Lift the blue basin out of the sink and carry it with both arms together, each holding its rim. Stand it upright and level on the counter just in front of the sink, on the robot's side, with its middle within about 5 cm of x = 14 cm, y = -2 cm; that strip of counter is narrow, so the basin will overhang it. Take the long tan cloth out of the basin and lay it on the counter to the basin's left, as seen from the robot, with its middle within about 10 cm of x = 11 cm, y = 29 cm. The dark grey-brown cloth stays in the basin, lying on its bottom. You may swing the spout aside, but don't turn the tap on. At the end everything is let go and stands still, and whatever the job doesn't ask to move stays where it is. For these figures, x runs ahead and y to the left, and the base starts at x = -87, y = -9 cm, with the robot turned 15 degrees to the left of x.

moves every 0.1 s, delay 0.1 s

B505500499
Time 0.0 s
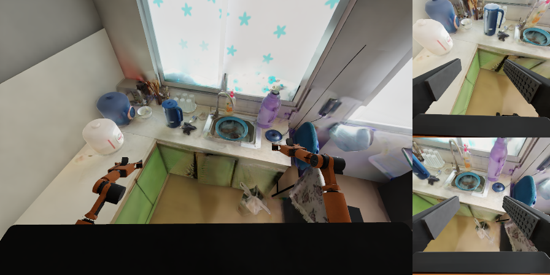C550 R603690397501567575600497501073e608649259 L400703375496567574600502503073e398651237 E500550

R503502498 L497500500 B510499498
R503502498 L497501500 B515499497
R502502499 L498501499 B518498497
B520498497
B520498497
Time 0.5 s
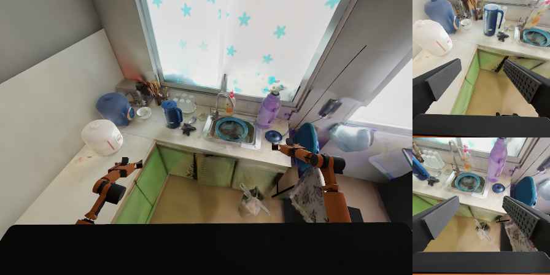C550 R603690397501567575600497501073e608649259 L400703375496567574600502503073e398651236 E500550

B520498497
B520498497
B520497497
B520497497
B520497496
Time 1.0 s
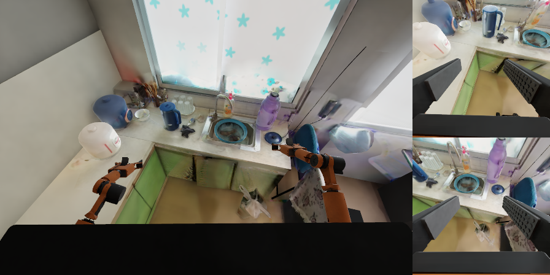C550 R603690397501567575600497501073e608649259 L400703375496567574600502503073e398651236 E500550

B520497496
B520497497
B520498497
B520498497
B519498496
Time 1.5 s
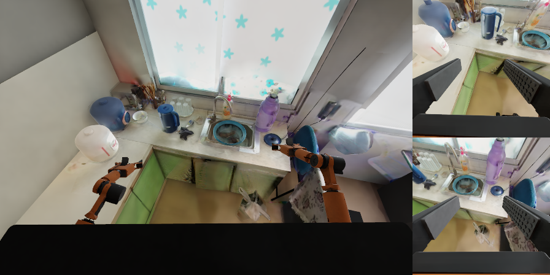C550 R604690397501567575600497501073e608649259 L400703375496567574600502503073e398651236 E500550

B519497496
B519497496
B520497497
B520497497
B520498497
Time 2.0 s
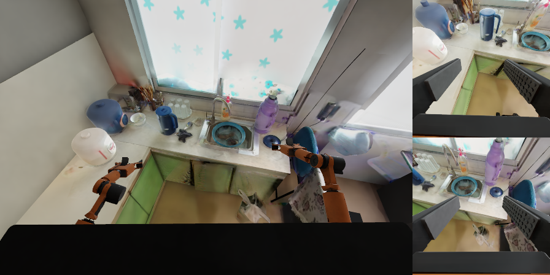C550 R604690397501567575600497501073e608649259 L400703375496567574600502503073e398651236 E500550

B520498497
B520498497
B520497496
B520497496
B520497497
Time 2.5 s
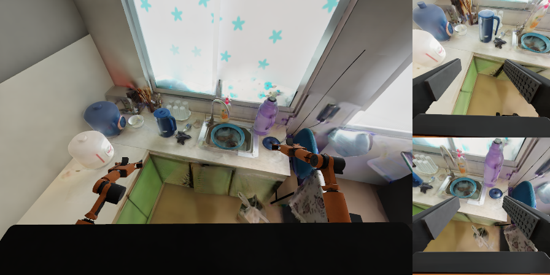C550 R604690397501567575600497501073e607649259 L400703375496567574600502503073e398651236 E500550

B520497497
B520498497
B520498496
B520498496
B520497497
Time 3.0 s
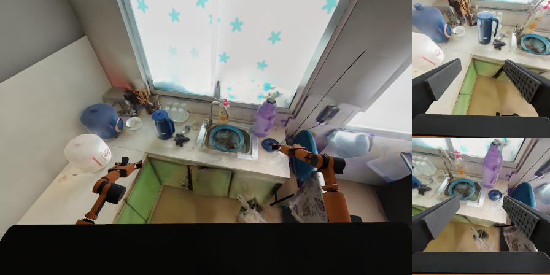C550 R604690397501567575600497501073e608649259 L400703375496567574600502503073e398651236 E500550

B520497497
B520497497
B520497497
B520498497
B520498496
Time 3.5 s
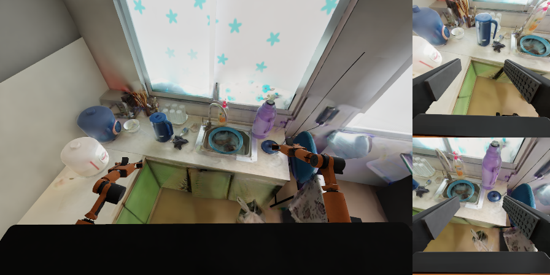C550 R604690397501567575600497501073e608649259 L400703375496567574600502503073e398651236 E500550

B519498496
B519497496
B519497497
B520497497
B520497497
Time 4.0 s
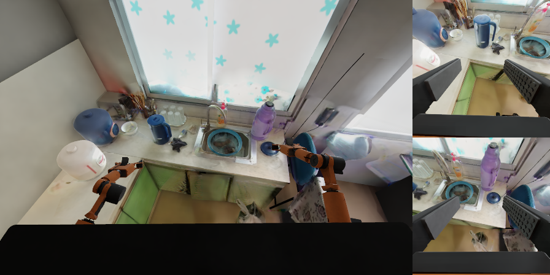C550 R604690397501567575600497501073e608649259 L400703375496567574600502503073e398651236 E500550

B520498497
B520498497
B520498496
B520497496
B520497496
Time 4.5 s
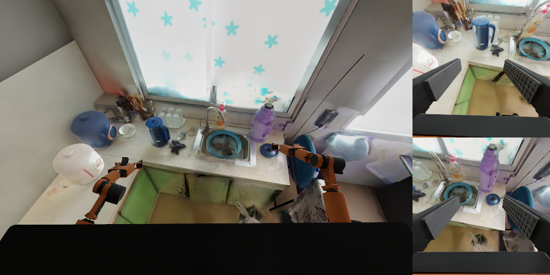C550 R604690397501567575600497501073e608649259 L400703375496567574600502503073e398651236 E500550

B520497497
B520498497
B520498497
B520498497
B520497497
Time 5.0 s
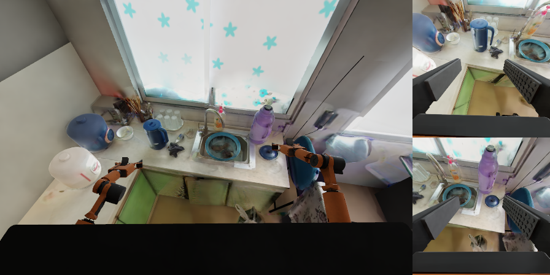C550 R604690397501567575600497501073e608649259 L400703375496567574600502503073e398651236 E500550

B520497497
B520497497
B520497496
B520498496
B520498496
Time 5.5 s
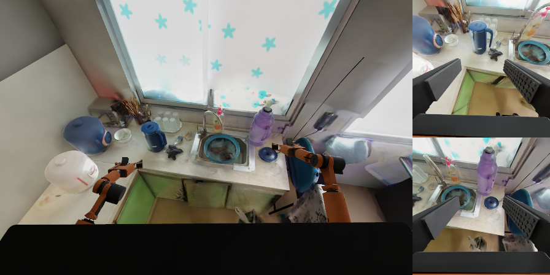C550 R604690397501567575600497501073e607649259 L400703375496567574600502503073e398651236 E500550

B520498497
B520498497
B520497497
B520497497
B520497497
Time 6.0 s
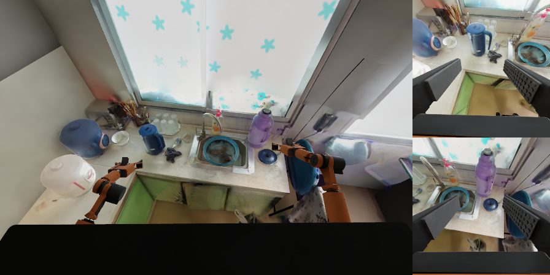C550 R604690397501567575600497501073e608649259 L400703375496567574600502503073e398651236 E500550

B520497497
B520498496
B520498496
B520498496
B520497497
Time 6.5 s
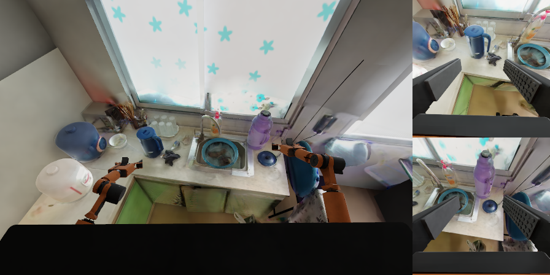C550 R604690397501567575600497501073e608649259 L400703375496567574600502503073e398651236 E500550

B519497497
B519497497
B519498497
B520498497
B520498496
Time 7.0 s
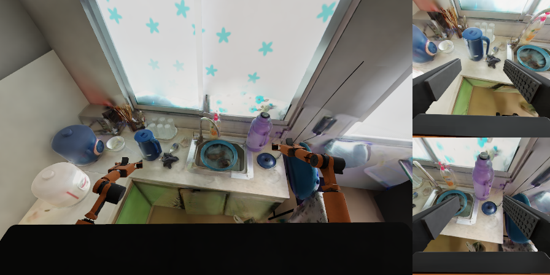C550 R604690397501567575600497501073e608649259 L400703375496567574600502503073e398651236 E500550

B520497496
B520497497
B520497497
B520498497
B520498497
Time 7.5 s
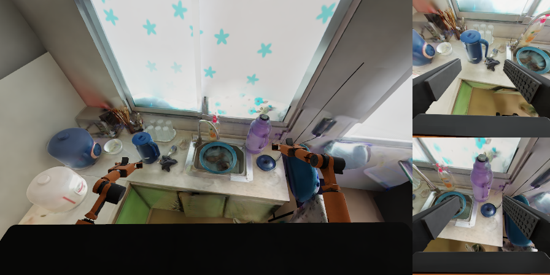C550 R604690397501567575600497501073e608649259 L400703375496567574600502503073e398651236 E500550

B520498496
B520497496
B520497497
B520497497
B520498497
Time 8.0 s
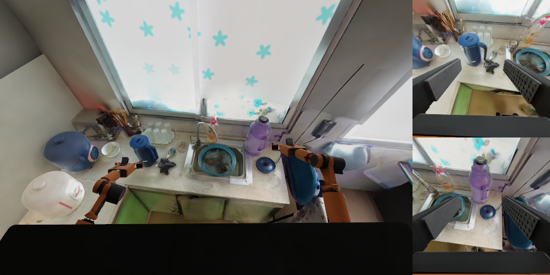C550 R604690397501567575600497501073e608649259 L400703375496567574600502503073e398651236 E500550

B520498496
B520498496
B520498497
B520497497
B520497497
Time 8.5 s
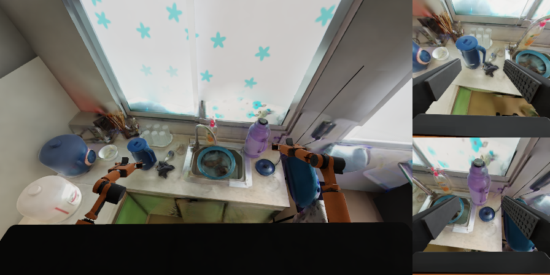C550 R604690397501567575600497501073e608649259 L400703375496567574600502503073e398651236 E500550

B520497497
B520497497
B520498496
B520498496
B520498496
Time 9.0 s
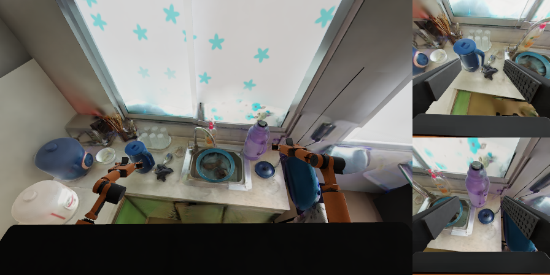C550 R604690397501567575600497501073e608649259 L400703375496567574600502503073e398651236 E500550

B520498497
B520497497
B520497497
B520497497
B520498497
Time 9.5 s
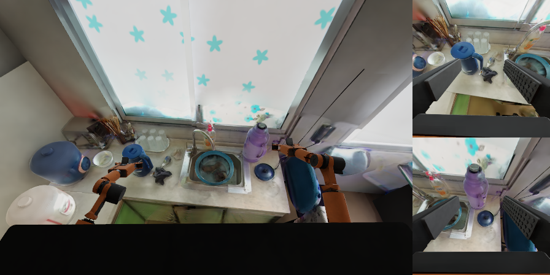C550 R604690397501567575600497501073e607649259 L400703375496567574600502503073e398651236 E500550

B520498496
B520498496
B520498497
B520497497
B520497497
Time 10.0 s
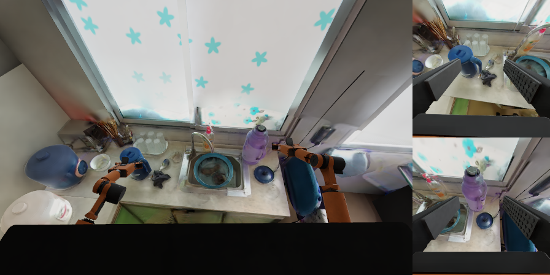C550 R604690397501567575600497501073e608649259 L400703375496567574600502503073e398651236 E500550

B520497496
B520498496
B520498497
B520498497
B520498497
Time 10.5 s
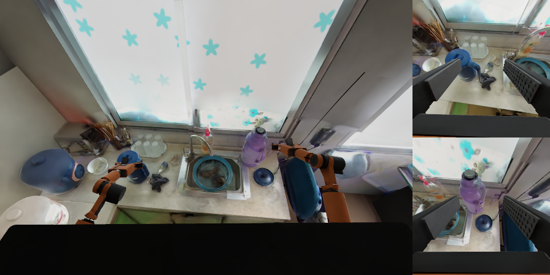C550 R604690397501567575600497501073e608649259 L400703375496567574600502503073e398651236 E500550

B520497497
B520497496
B520497497
B520497497
B520498497
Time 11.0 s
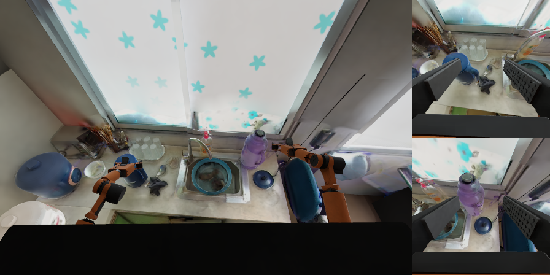C550 R604690397501567575600497501073e608649259 L400703375496567574600502503073e398651236 E500550

B520498496
B520498496
B515498497
B510498499
B505498499
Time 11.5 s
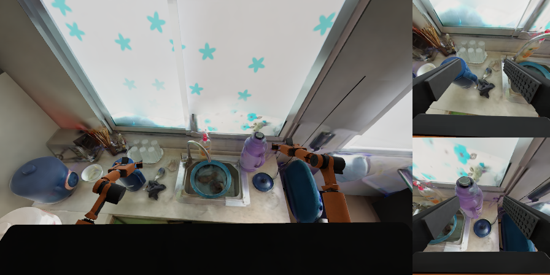C550 R604690397501567575600497501073e607649258 L400703375496567574600502503073e398651236 E500550

hold
hold
hold
hold
R493501500499500501479 L508500501499499499480
R487503500498499502479 L516500501499498498480
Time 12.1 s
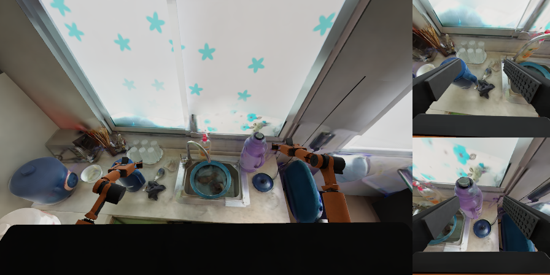C550 R603690397501567574600497501068e606649259 L400704375496568573600503504067e402652237 E500550

R478505501498498503485 L529500502499497496486
R469507501497498504500 L539500503498496495500
R462509501496498505500 L549500504497496494500
R458509502495498506500 L554500505496495493500
R456509502495498507500 L556499505496495493500e532497516
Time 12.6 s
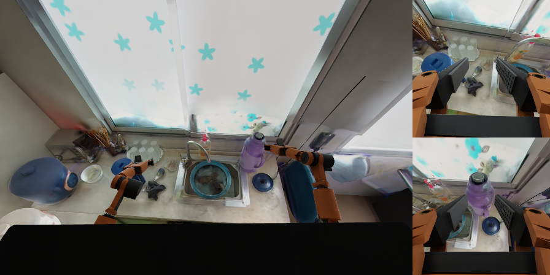C550 R586694397493572569600505505050e600648263 L422704377497571570599493511051e418651242 E500550

R456508502495497506500 L556499505497495493500e524496516
R457509502495497506500 L556499505497495494500
R457509502495498506500 L555499504496495494500
R456509502495498506500 L557498505497495493500e523492519
R456509502495497506500 L557498505497495493500e515493521
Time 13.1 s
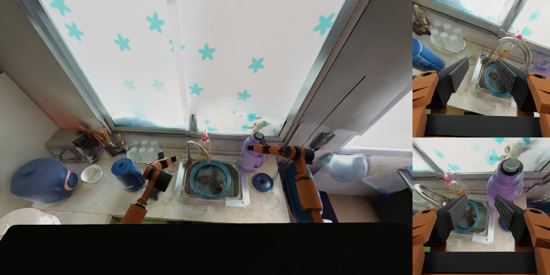C550 R565699397482576562598516508050e591646270 L450703380500575566596482521051e435648249 E500550

R461508502496498506500 L550499505497497495500
R466506501496498505500 L544499505497496495500
R475505501497498504500 L533498503498497496500e505495516
R482503501499499503500 L521498502499498497500e493499514
R491501501 L509499502
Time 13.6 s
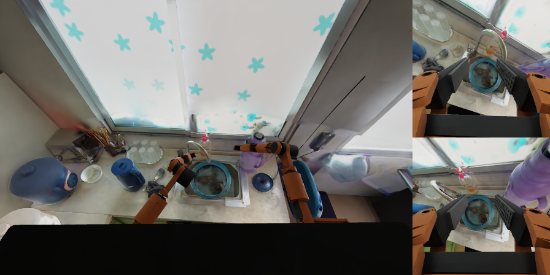C550 R547703398473579555596526510050e583644275 L473703382503579562592473530051e442644259 E500550

L502500501
hold
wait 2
R500507500e499507501 L500507500e499507500
R500514500e500514501 L500514500e499514500
R500518500e500518501 L500518500e500518499
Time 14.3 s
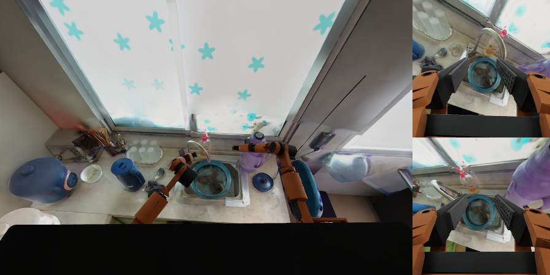C550 R546703398472579555596526510050e583643276 L474703382503579562592473530051e441644260 E500550

R500518500e500518501 L500518500e500518499
R500518500e500517501 L500518500e500518499
R500518500e500517501 L500518500e500518499
R500518500e500517501 L500518500e500518499
R500518500e499518501 L499518500e499518499
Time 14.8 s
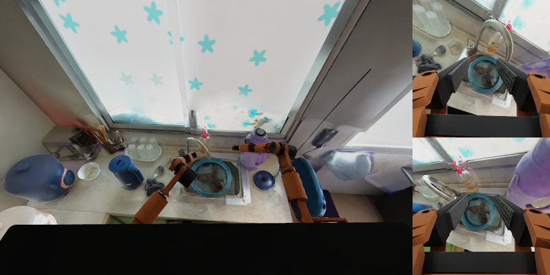C550 R546703398472579555596526510050e583643276 L474703382503579562592473530051e441644260 E500550

R500517500e499518501 L500517500e499518500
R500517500e500518501 L500518500e500518499
R500518500e500517501 L500518500e500518499
R500518500e500517501 L500518500e500518499
R500518500e500517501 L500518500e500518499
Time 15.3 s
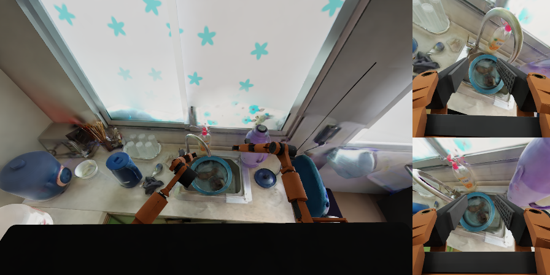C550 R546703398472578556596526510050e583643276 L474703382503579561592473530051e441644260 E500550

R500518500e500518501 L500518500e500518499
R499518500e500518501 L500518500e499519499
R499518500e500517501 L500518500e499518499
R500517500e500517501 L500518500e500518499
R500517500e500517501 L500517500e500518499
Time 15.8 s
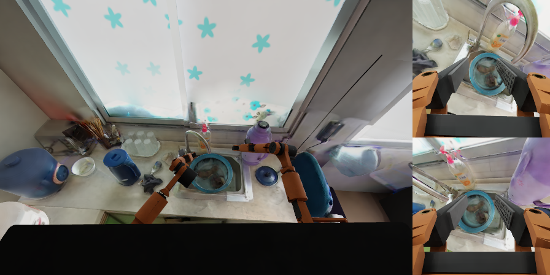C550 R546703398472579555596526510050e583643276 L474704382503579561592473530051e441644260 E500550

R500518500e500518501 L500517500e499518499
R500518500e500518501 L500518500e499518499
R500518500e499518501 L500518500e500518499
R500518500e499517501 L500518500e500518499
R500518500e500517501 L500518500e499518499
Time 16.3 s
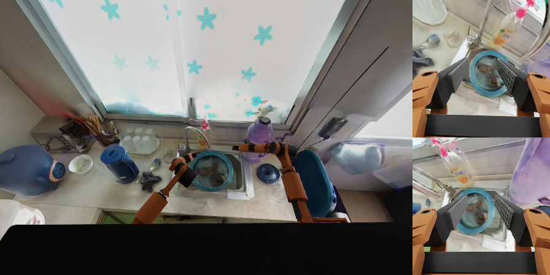C550 R546703398472578556596526510050e583643276 L474704382503579561592473530051e441644260 E500550

R500517500e500517501 L500518500e499518499
R500518500e500518501 L499518500e500519499
R500518500e500518501 L500517500e500519499
R500518500e500517501 L500518500e500518499
R500518500e500517501 L500518500e500518499
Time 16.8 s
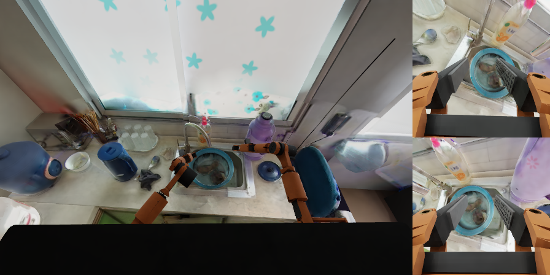C550 R546703398472578556596526510050e583643276 L474704382503579561592474530051e441644260 E500550

R500518500e500517501 L500518500e499518499
R500517500e500517501 L500518500e499518499
R500517500e500518501 L500518499e500518499
R500518500e500518501 L500518500e500519499
R500518500e499518501 L500518500e500518500
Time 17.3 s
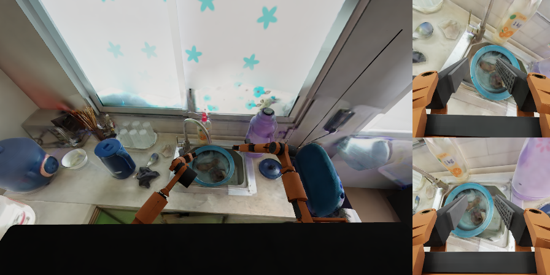C550 R546703398472578556596526510050e583643276 L474703382503579561592474530051e441644260 E500550

R500517500e499517501 L499518500e500518499
R499518500e500517501 L500518500e500518499
R499518500e500517502 L501517500e500518500
R500518500e500517501 L500518500e499518500
R500518500e500517501 L500518500e500518499
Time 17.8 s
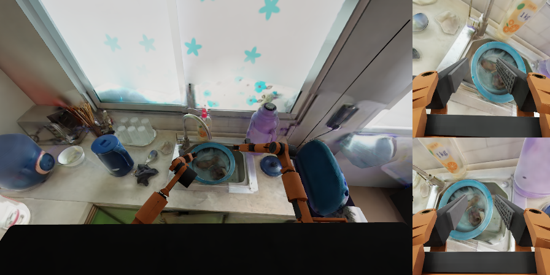C550 R546703398472578556596526510050e583643276 L474703382503579561592473530051e441644260 E500550

R500518500e500518501 L500518500e500518499
R500518500e500518501 L500518500e500519499
R500518500e500518501 L500518500e500518499
R500518500e500517501 L499518500e499518499
R500518500e500517501 L500518500e499518499
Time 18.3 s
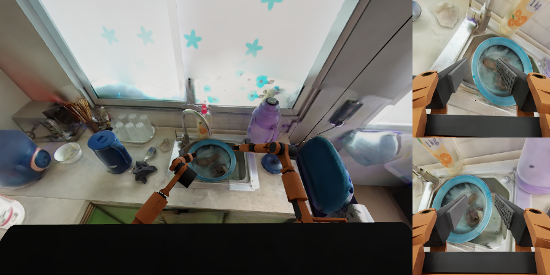C550 R546703398472578556596526510050e583643276 L474703382503579561592473530051e441644260 E500550

R500518500e500517501 L500518500e500518499
R500518500e499518501 L500518500e500518499
R499518500e499518501 L500517500e500518499
R499517500e500518501 L500518500e500518499
R500517500e500517501 L500518500e499518499
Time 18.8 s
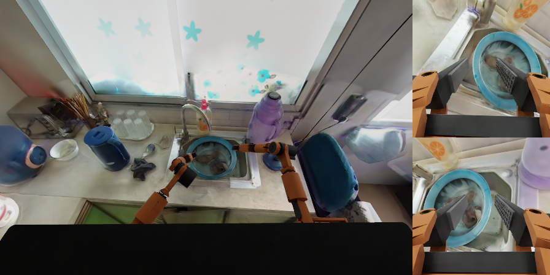C550 R546703398472578556596526510050e583643276 L474703382503579561592474530051e441644260 E500550

R500518500e500517501 L500518500e499518499
R500518500e500518501 L500518500e500518499
R500512500e500512501 L500511500e500512499
R500506500e500505501 L500506500e499506499
R500503500e500503501 L500503500e499504499
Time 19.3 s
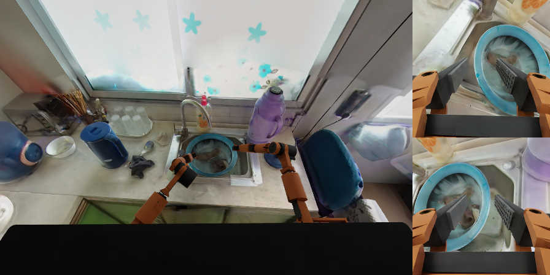C550 R546703398472579555596526510050e583643275 L474704382503579561592474530051e441644260 E500550

R500502500e499504501 L500503500e500505499
R500502500e499505501 L499503500e500506499
R499504500e500504501 L500504500e500504499
R500503500e500503501 L500503500e500503499
R500503500e500504501 L500503500e500505499
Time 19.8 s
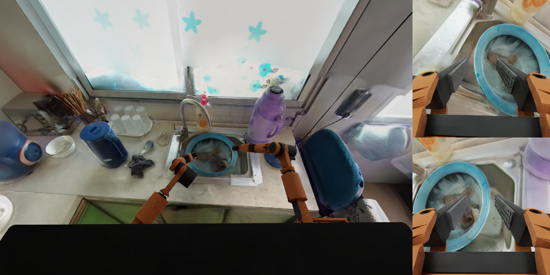C550 R546703398472579555596526510050e583643275 L474704382503579561592473530051e441644260 E500550

R500503500e499505501 L500502500e500505499
R500503500e499504501 L500504499e500504499
R499503500e500503501 L500503500e500504499
R499503500e500504501 L499503500e500504499
R500502500e500505501 L499503500e500505499
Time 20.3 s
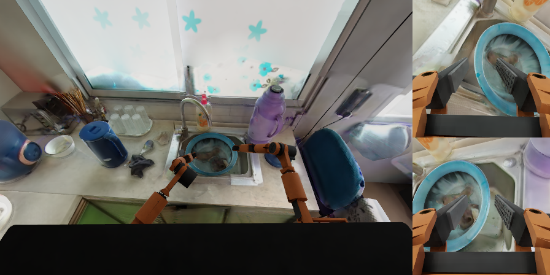C550 R546704398472579555596526510050e583643275 L474704382503579561592473530051e441644260 E500550

R500503500e499506501 L500503500e500506499
R500504500e500504501 L500503500e500505500
R500502500e500503501 L500503500e500504499
R500503500e500504501 L500503500e500505499
R500502500e499505501 L500502500e500505499
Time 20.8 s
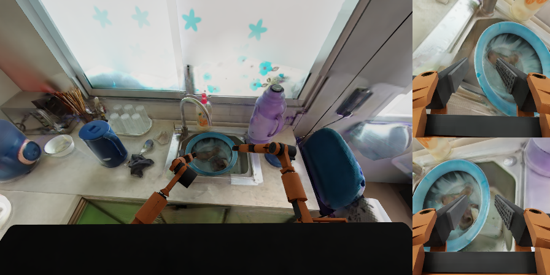C550 R546703398472578556596526510050e583643276 L474704382503579561592473530051e441644260 E500550

R500502500e499503501 L500502500e500503499
Re500501501 Le500501499
Re500501501 Le500501499
Re500501501 Le500502499
Re500501501 Le500502499
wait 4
R499507505 L499507504
R499513510 L499513509
R498517513499500499500 L499517512e480501520
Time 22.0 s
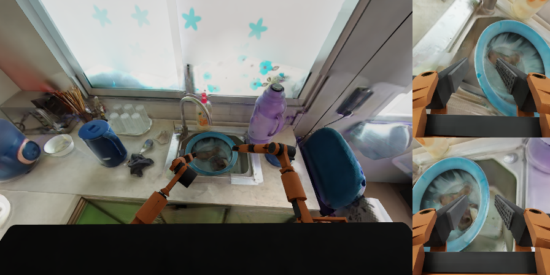C550 R546706399472579555596526510050e583642277 L474706384503579561592474530051e439644263 E500550

R498519515 L498519515e475500525
R497515512 L498515513
R497511509 L498512509
R496510508 L500510509e485497517
R496509507 L500510508e481497520
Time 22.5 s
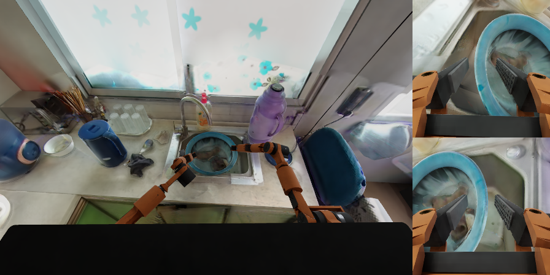C550 R545714405473579555596526510050e582639284 L474714389503579561592473530051e434643270 E500550

R497509507 L499509509
R497510507 L499510508
R497509507 L500510508
R497509507 L500509508e490494517
R498505504 L500504504e489497513
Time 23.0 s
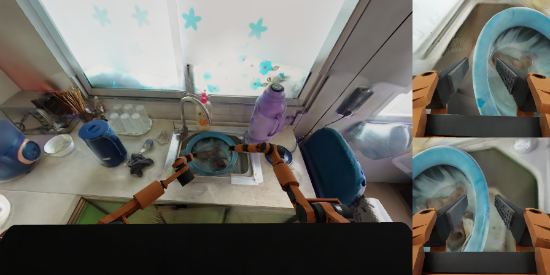C550 R543719409473579555596525510050e581636289 L475719394503579561591473530051e429641278 E500550

L499500502
hold
hold
hold
R501500501500500500460 L499501500500501500460
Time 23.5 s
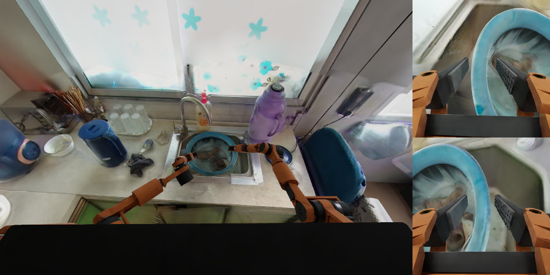C550 R543720409473580554596526510050e581635290 L473720394503579562592473530051e427640281 E500550

R503500501500500500460 L497501499500501500460
R502501500500500500461 L498500499500500500460
R501501500500500500470 L499501499500500500471e495500503
R501501500500500500470 L499501500500500500471e495499504
R500500500500501500470 L500500500500499500471
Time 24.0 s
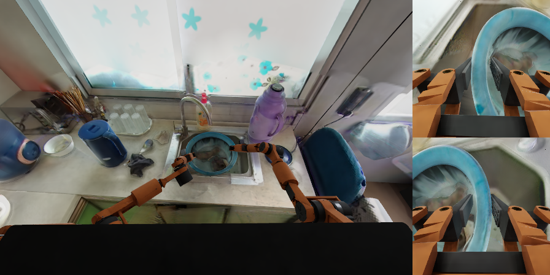C550 R542719409473579554596526511031e581635290 L473720394504579562592474528030e426640281 E500550

L500501500
L498501500
hold
hold
R500498500 L500498500
R501495500 L500495500
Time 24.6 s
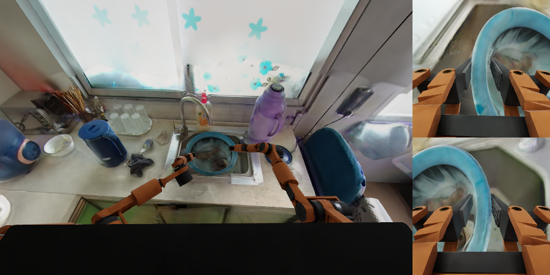C550 R542719409473579554596526510031e581635290 L473719394503579562592474528030e425640281 E500550

R500491501 L500491500
R500488501 L500488501e489499507
R500480501 L500480501e486498509
R500473501 L499473502
R500465499 L499465500
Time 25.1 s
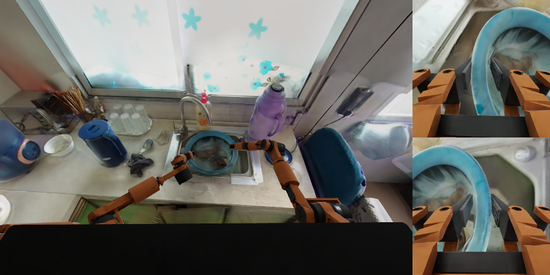C550 R542713408473580554596525511031e581636288 L473713393503579561592474529030e422640283 E500550

R500459497 L500459497
R499455495 L498456494
R499453493 L499454493e490497507
R497460481 L497460481e488502500
R495467470 L495467470
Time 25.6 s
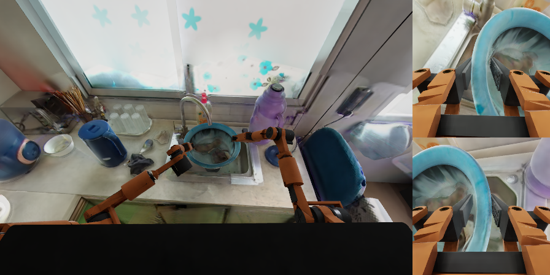C550 R542687403473580554596525511031e580639282 L473688388503579561592474529030e417641282 E500550

R494483459 L493483460
R493495454 L492495454
R493502451 L492501452
R493502452 L492502452
R492502452 L493502452e502517451
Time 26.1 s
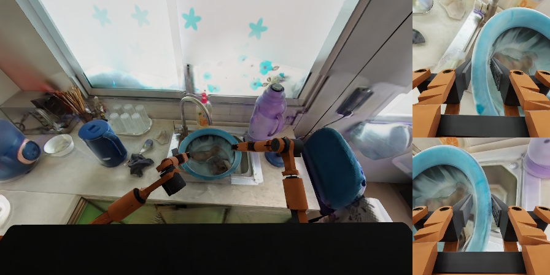C550 R539683379473580554596525511031e578646264 L470684364503579561592474529030e413647267 E500550

R492501452 L492502452e506516446
R494501454 L493503453
R494502456e505507461 L493502456
R495507465e508505467 L494507465e503506455
R496513474 L496513473e507504454
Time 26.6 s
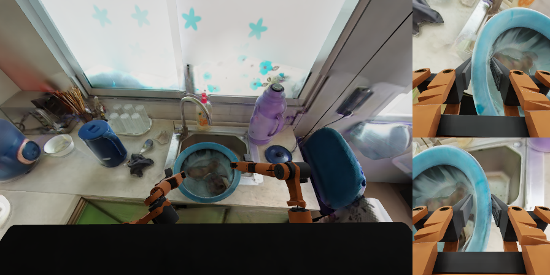C550 R535684355473580554596526511031e578650245 L467685340503579561592475528030e412653246 E500550

R498513485 L498515484
R499513493 L499513493
R500508499 L499508498e505500484
R500505499 L499505499e509500484
R500504500 L500504499
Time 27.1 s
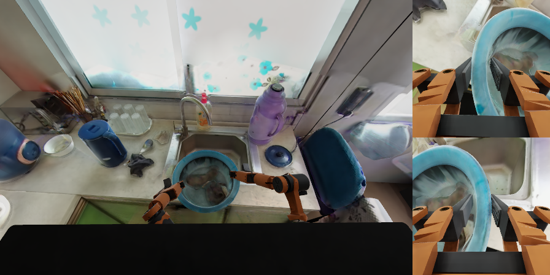C550 R535690351473580554596525511031e580651237 L466691336503579561592475529030e414653233 E500550

R500503500 L500504500
R500502500 L500502500
L500500500e503500495
Le503500495
hold
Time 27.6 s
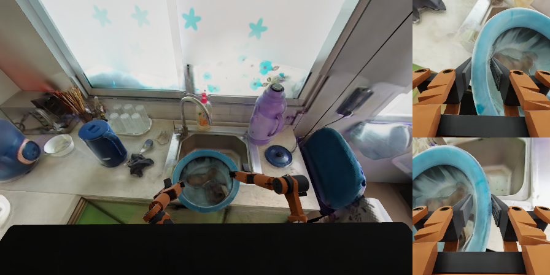C550 R535690351473579555596525511031e580651237 L466691336503579562592474528030e416653231 E500550

hold
hold
R500500499500500501522 L500501500500500500523
R500500500500500501522 L500500500500500500523
R500500500500500500520 L500500500500500500521
R500501499500499499506 L500500500500502501507
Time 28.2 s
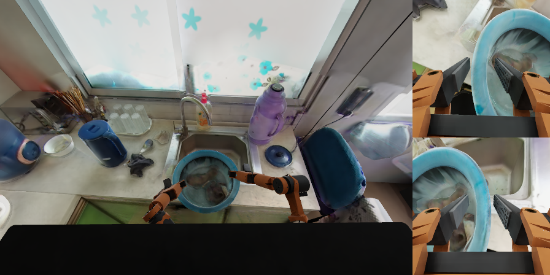C550 R535691351473579555596527509051e581651237 L466691336503579561591473530050e416653231 E500550

hold
hold
hold
R502495496 L499495496
R504489493 L499490491
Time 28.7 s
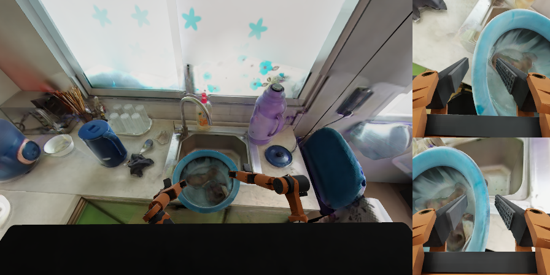C550 R536689351473579555596526510051e581651236 L466690336503579561592473529050e417653231 E500550

R507480486 L501481485
R510472480 L503473481e519498482
R513475482 L518479495497507503500e529498505
R516480486 L533488509494514506500
R517484490 L542494521493517507500
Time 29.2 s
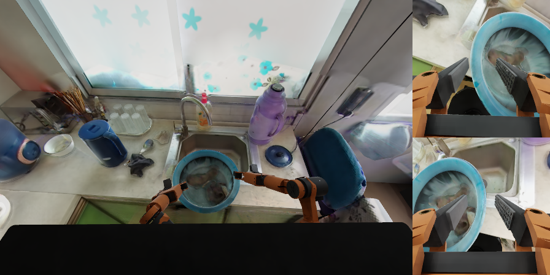C550 R542677343473579555596526510051e583651234 L472680332505582557596480520050e426651235 E500550

R517487492 L547498527492517507500
R518489493 L548498530492518507500
R518489493 L547498529492518507500
R517489493 L546498528492519508500e519474568
R516489494 L543498527492521509500e515467571
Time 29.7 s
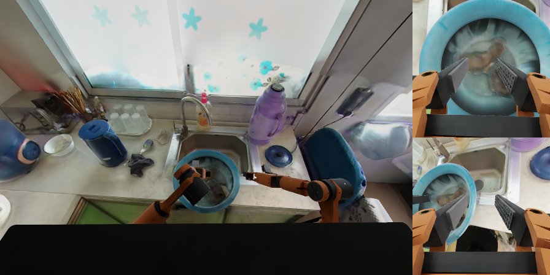C550 R551670339473579555596526510051e588651234 L498680346510591540599495487050e441644263 E500550

R515489494 L532508520494514506500
R515490494 L523514517498505502500
R511493496 L513517507e495494516
R507496497 L503516501e487499512
R503498499 L500508501
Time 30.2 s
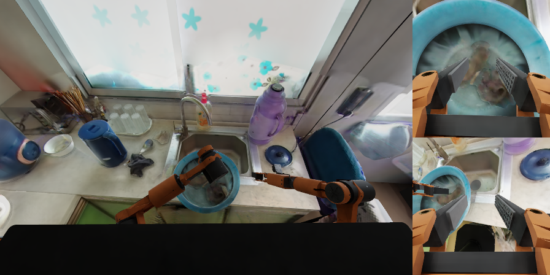C550 R558666336473579555596526510051e591652235 L509687353510594534597499474050e444635280 E500550

L500502500
L500500500
hold
hold
L500507502500500500522
L501513504500500500522
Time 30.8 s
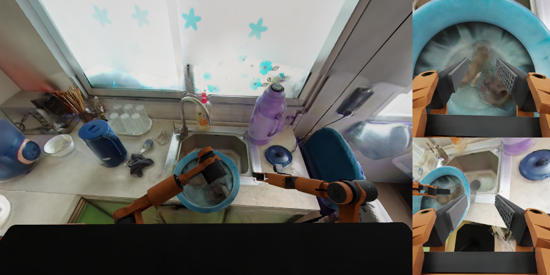C550 R558666336473579555596526510051e592652235 L508688353509594534597500474054e442635282 E500550

L501521507500499500515
L501528509
L502530509e495497508
L503530510e497496510
L501525510
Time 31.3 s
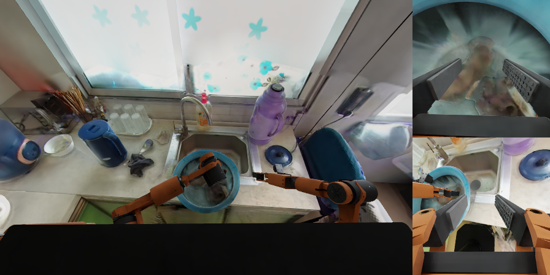C550 R558666336473579555596526510051e592652235 L510703358509594534597500475071e441635283 E500550

L502520508
L502514505
L501509503
L501505502
hold
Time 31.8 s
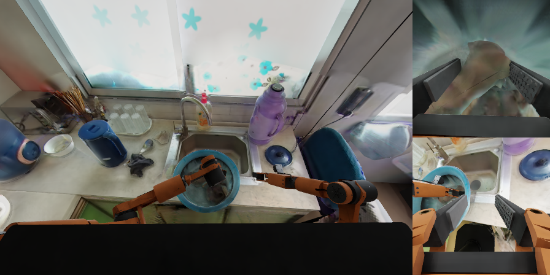C550 R558666336473579555596526510051e592652235 L511709361509593535597500474073e442633285 E500550

hold
hold
hold
hold
hold
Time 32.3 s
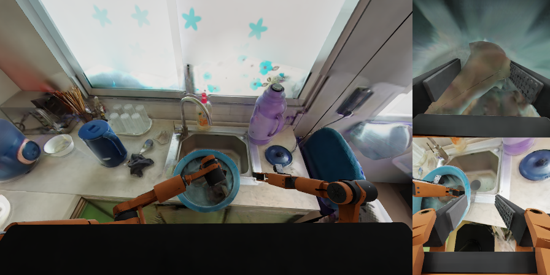C550 R558666336473579555596526510051e592652235 L511709361509593535597500474073e442633285 E500550

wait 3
L500499501
L501497502
L501499504
L501501506
L501501504
hold
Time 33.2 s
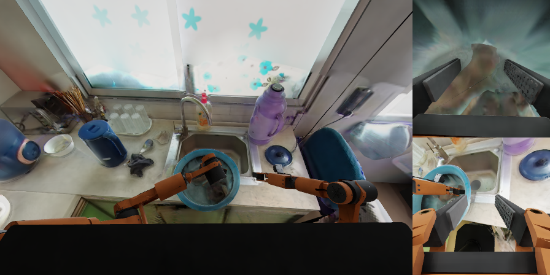C550 R558666336473579555596526510051e592652235 L511709363509594534597499475073e443632286 E500550

hold
hold
hold
L500496500
L500492500
L500495502500505500500
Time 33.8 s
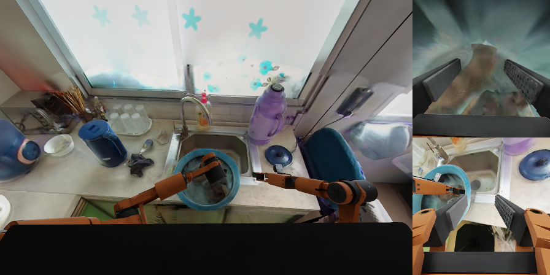C550 R558666336473579555596526510051e592652235 L511708363509594534597499475073e442632286 E500550

L501498504500510500500
L500504504500507500500
L501507504
L501504502
L500501501
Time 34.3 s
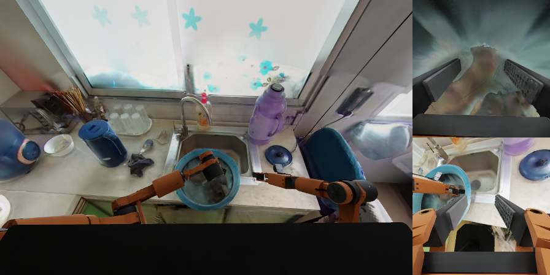C550 R558666336473579555596526510051e592652235 L511709364512594533594500466073e440631288 E500550

Le498498504
hold
hold
hold
hold
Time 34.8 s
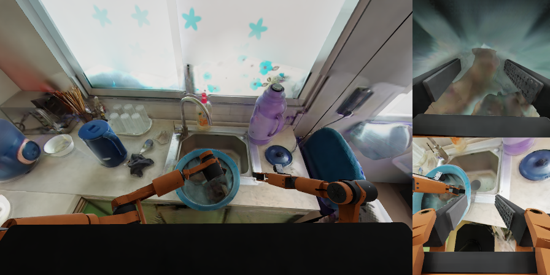C550 R558666336473579555596526510051e592652235 L511709364513594533594499466073e440631289 E500550

hold
hold
L500500500500500500460
L500499500500500500460
L501498500500500500460
L496503496499500501460
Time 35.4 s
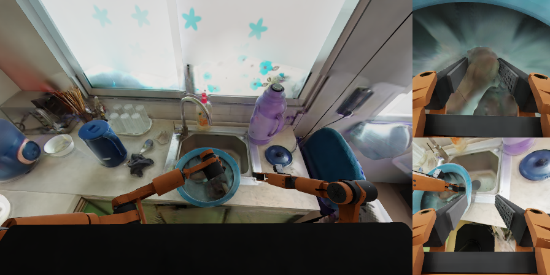C550 R558666336473579555596526510051e592652235 L513706366514593535593499464049e440631289 E500550

L498500496499500500460
L497501497499499500460
L497502497499499500460
L498503497
L498503498
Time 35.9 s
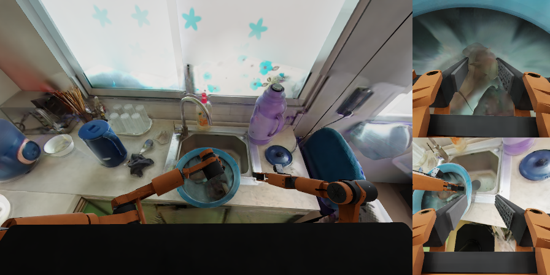C550 R558666336473579555596526510051e592652235 L513705366514593535593499464046e440631289 E500550

L499503498
L499503498
L498503497
L498502497
L498503498
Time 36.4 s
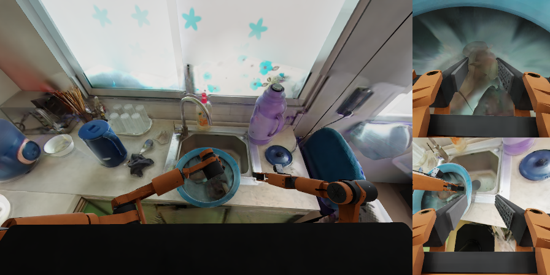C550 R558666336473579555596526510051e592652235 L513705366514593535593499465046e440631289 E500550

L498503498
L499503497
L499503498
L498503498
L499503498
L499503498
L498502498
L498502498
L499503498
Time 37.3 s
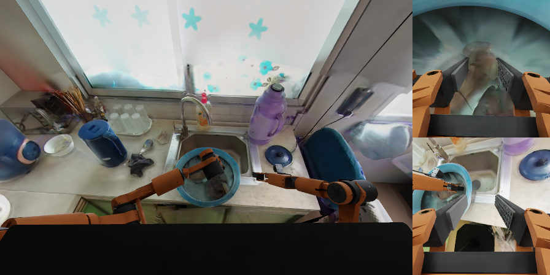C550 R558666336473579555596526510051e592652235 L513705366514593535594499465046e440631289 E500550

L499503498
L499502498
L499503498
L498503498
L498499497499500501504
L499496497
L499494497
L498494497
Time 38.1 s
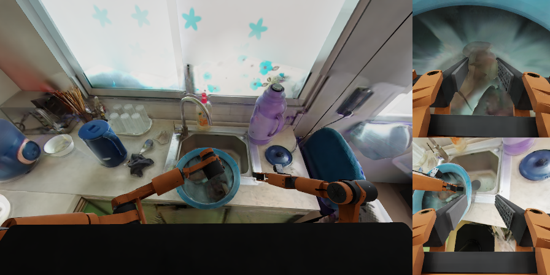C550 R558666336473579555596526510051e592652235 L512704364513594533594500465046e440631290 E500550

L499488498
L499482498
L499473497
L498466497
L498468497
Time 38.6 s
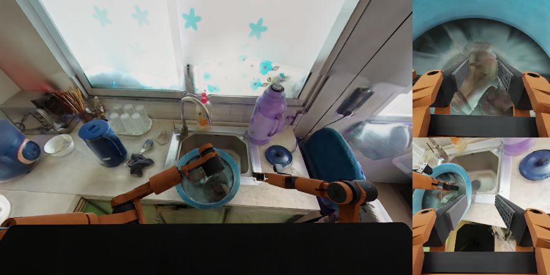C550 R558666336473579555596526510051e592652235 L511693362512594532594500466046e440630290 E500550

L499470498
L499478498
L499485499
L500493499
Le496499504
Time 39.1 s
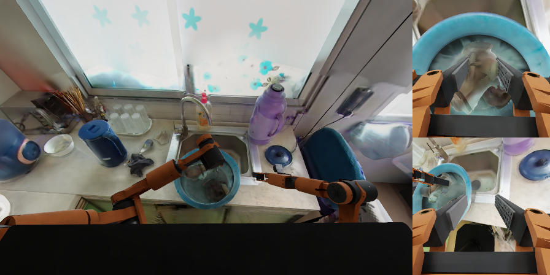C550 R558666336473579555596526510051e592652235 L510683361512594532594500466046e440629292 E500550

Le496499504
hold
hold
hold
L499494500
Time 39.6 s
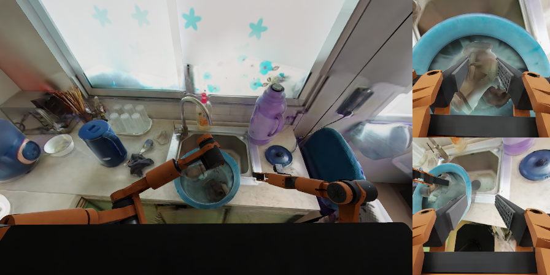C550 R558666336473579555596526510051e592652235 L510683361512594532594500465046e440627294 E500550

L498487499498500501500
L496477498495500502500
L494469498494499502500
L493458497492499502500e505472526
L491451497491500503500e505463532
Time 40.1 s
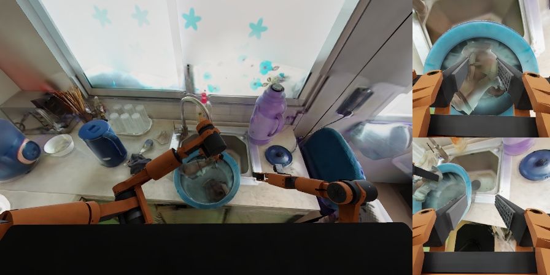C550 R558666336473579555596526510051e592652235 L507672360509597525594500466046e442622298 E500550

L487447497491500503500
L483447496491499504500
L472456496492500503500e488470526
L461465495493502502500e474478525
L450479497497505502500
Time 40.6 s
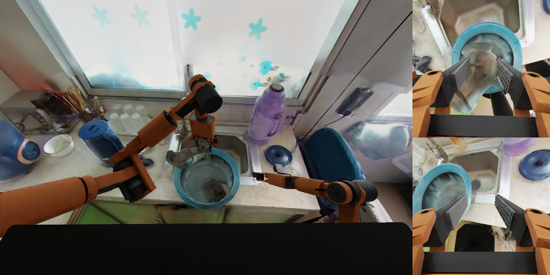C550 R558666336473579555596526510051e592652235 L494645356503600506594499466046e438606313 E500550

L446492496499508501500
L444498495500508500500
L443501496500507500500e445509504
L444502495500506501500e445506503
L441502496500506501500
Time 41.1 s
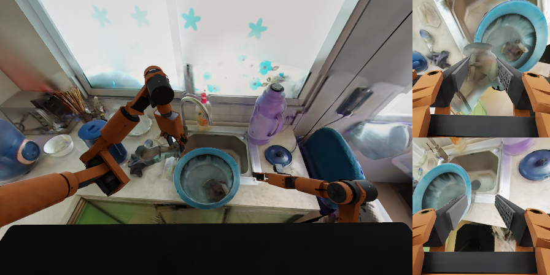C550 R558666336473579555596526510051e592652235 L467642354503600506589500454046e417608315 E500550

L443500496500506500500
L443501496500506501500
L443501496500506501500
L444501495500506500500
L443506494500508500500
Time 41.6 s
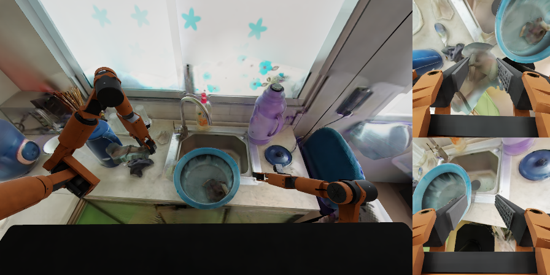C550 R558666336473579555596526510051e592652235 L435642351504600506581500441046e389612309 E500550

L444511494500509500500
L453525494502504499500
L461538493503500498500
L476549491503500497500
L489555491503499497500
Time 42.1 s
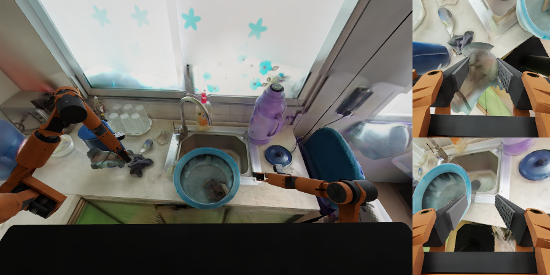C550 R558666336473579555596526510051e592652235 L412657347508599510576501435045e368620292 E500550

L501555493504499496500e495530457
L509556493504500496500e501530458
L519553493504500495500
L528548496505500494500
L532546496505500495500
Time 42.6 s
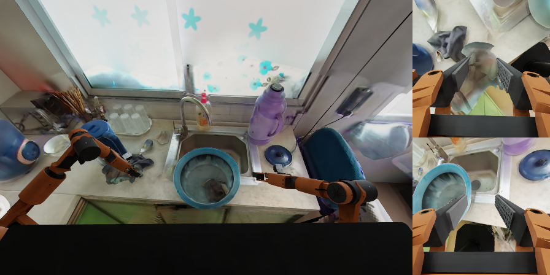C550 R558666336473579555596526510051e592652235 L420685345517597519576500435045e367634271 E500550

L533542496505500495500
L529534497505500495500
L523529497504500496500
L514523497
L508517498
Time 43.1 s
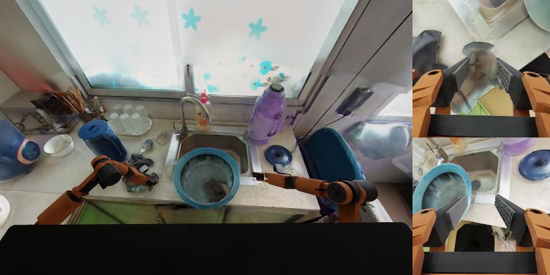C550 R558666336473579555596526510051e592652235 L433703344523594526575499434045e373642260 E500550

L505514499
L504511500
L503506500
hold
hold
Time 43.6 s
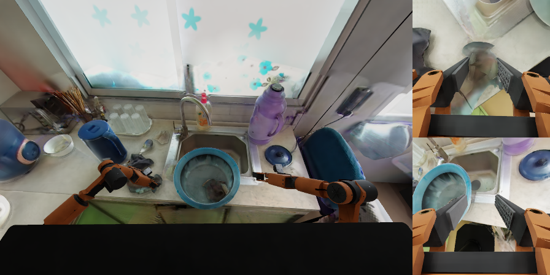C550 R558666336473579555596526510051e592652235 L435706345523593527576500435045e375643258 E500550

hold
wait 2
L500501499500500500518
L500501499500500500518
L500501499500500500514
hold
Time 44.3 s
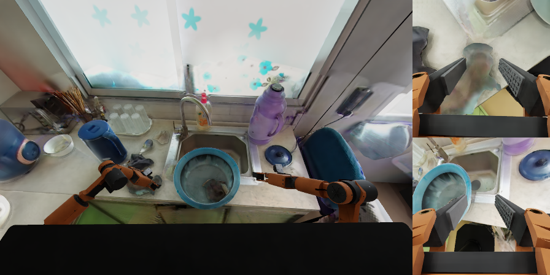C550 R558666336473579555596526510051e592652235 L435707345523593527576500435061e375643258 E500550

hold
hold
hold
L499496499
L498492498
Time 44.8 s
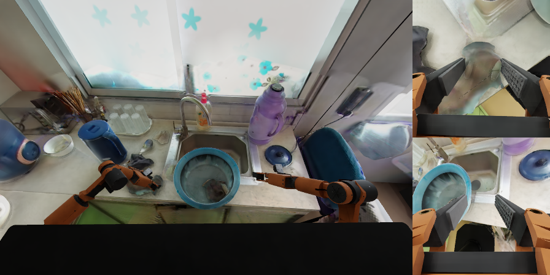C550 R558666336473579555596526510051e592652235 L435706344523593527576500435061e375643258 E500550

L497485496
L495480495
L492471497496500503500
L490465499492500507500
L490464504491500510500
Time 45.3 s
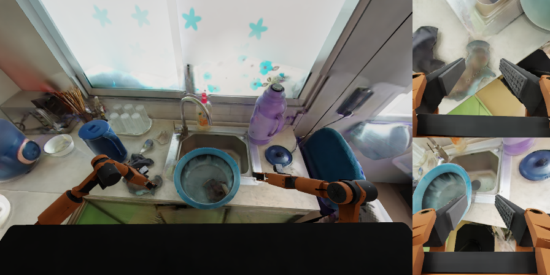C550 R558666336473579555596526510051e592652235 L431694342518596520576500435061e375640265 E500550

L491467506489501511500
L494474507491501508500
L496483505495500505500
L499492503498500502500
L500497501
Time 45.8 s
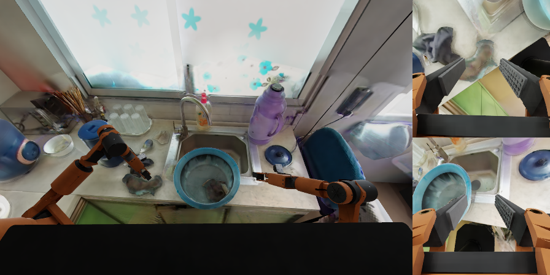C550 R558666336473579555596526510051e592652235 L428682344506600507575500434061e379634283 E500550

hold
hold
hold
hold
hold
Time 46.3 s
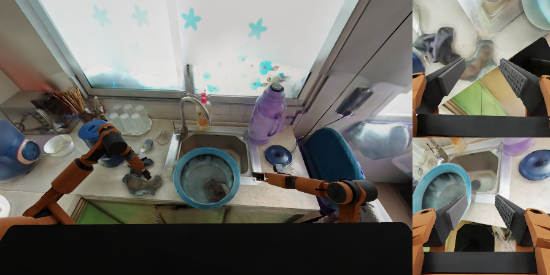C550 R558666336473579555596526510051e592652235 L428682344506600507575500434061e380633284 E500550

hold
hold
hold
hold
hold
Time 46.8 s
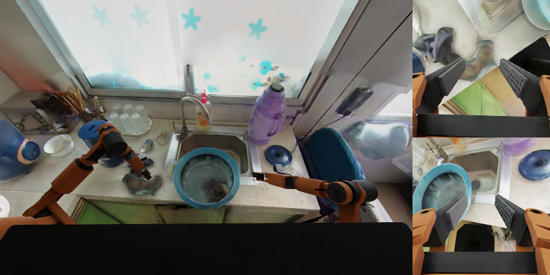C550 R558666336473579555596526510051e592652235 L428682344506600507575500434061e380633284 E500550

hold
hold
hold
hold
hold
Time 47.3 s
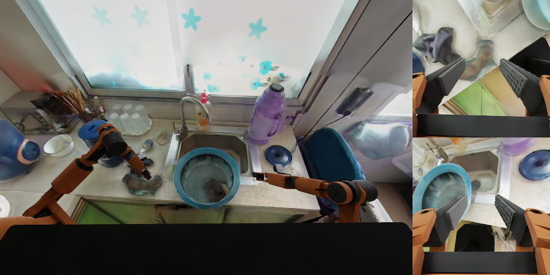C550 R558666336473579555596526510051e592652235 L428682344506600507575500434061e380633284 E500550

done
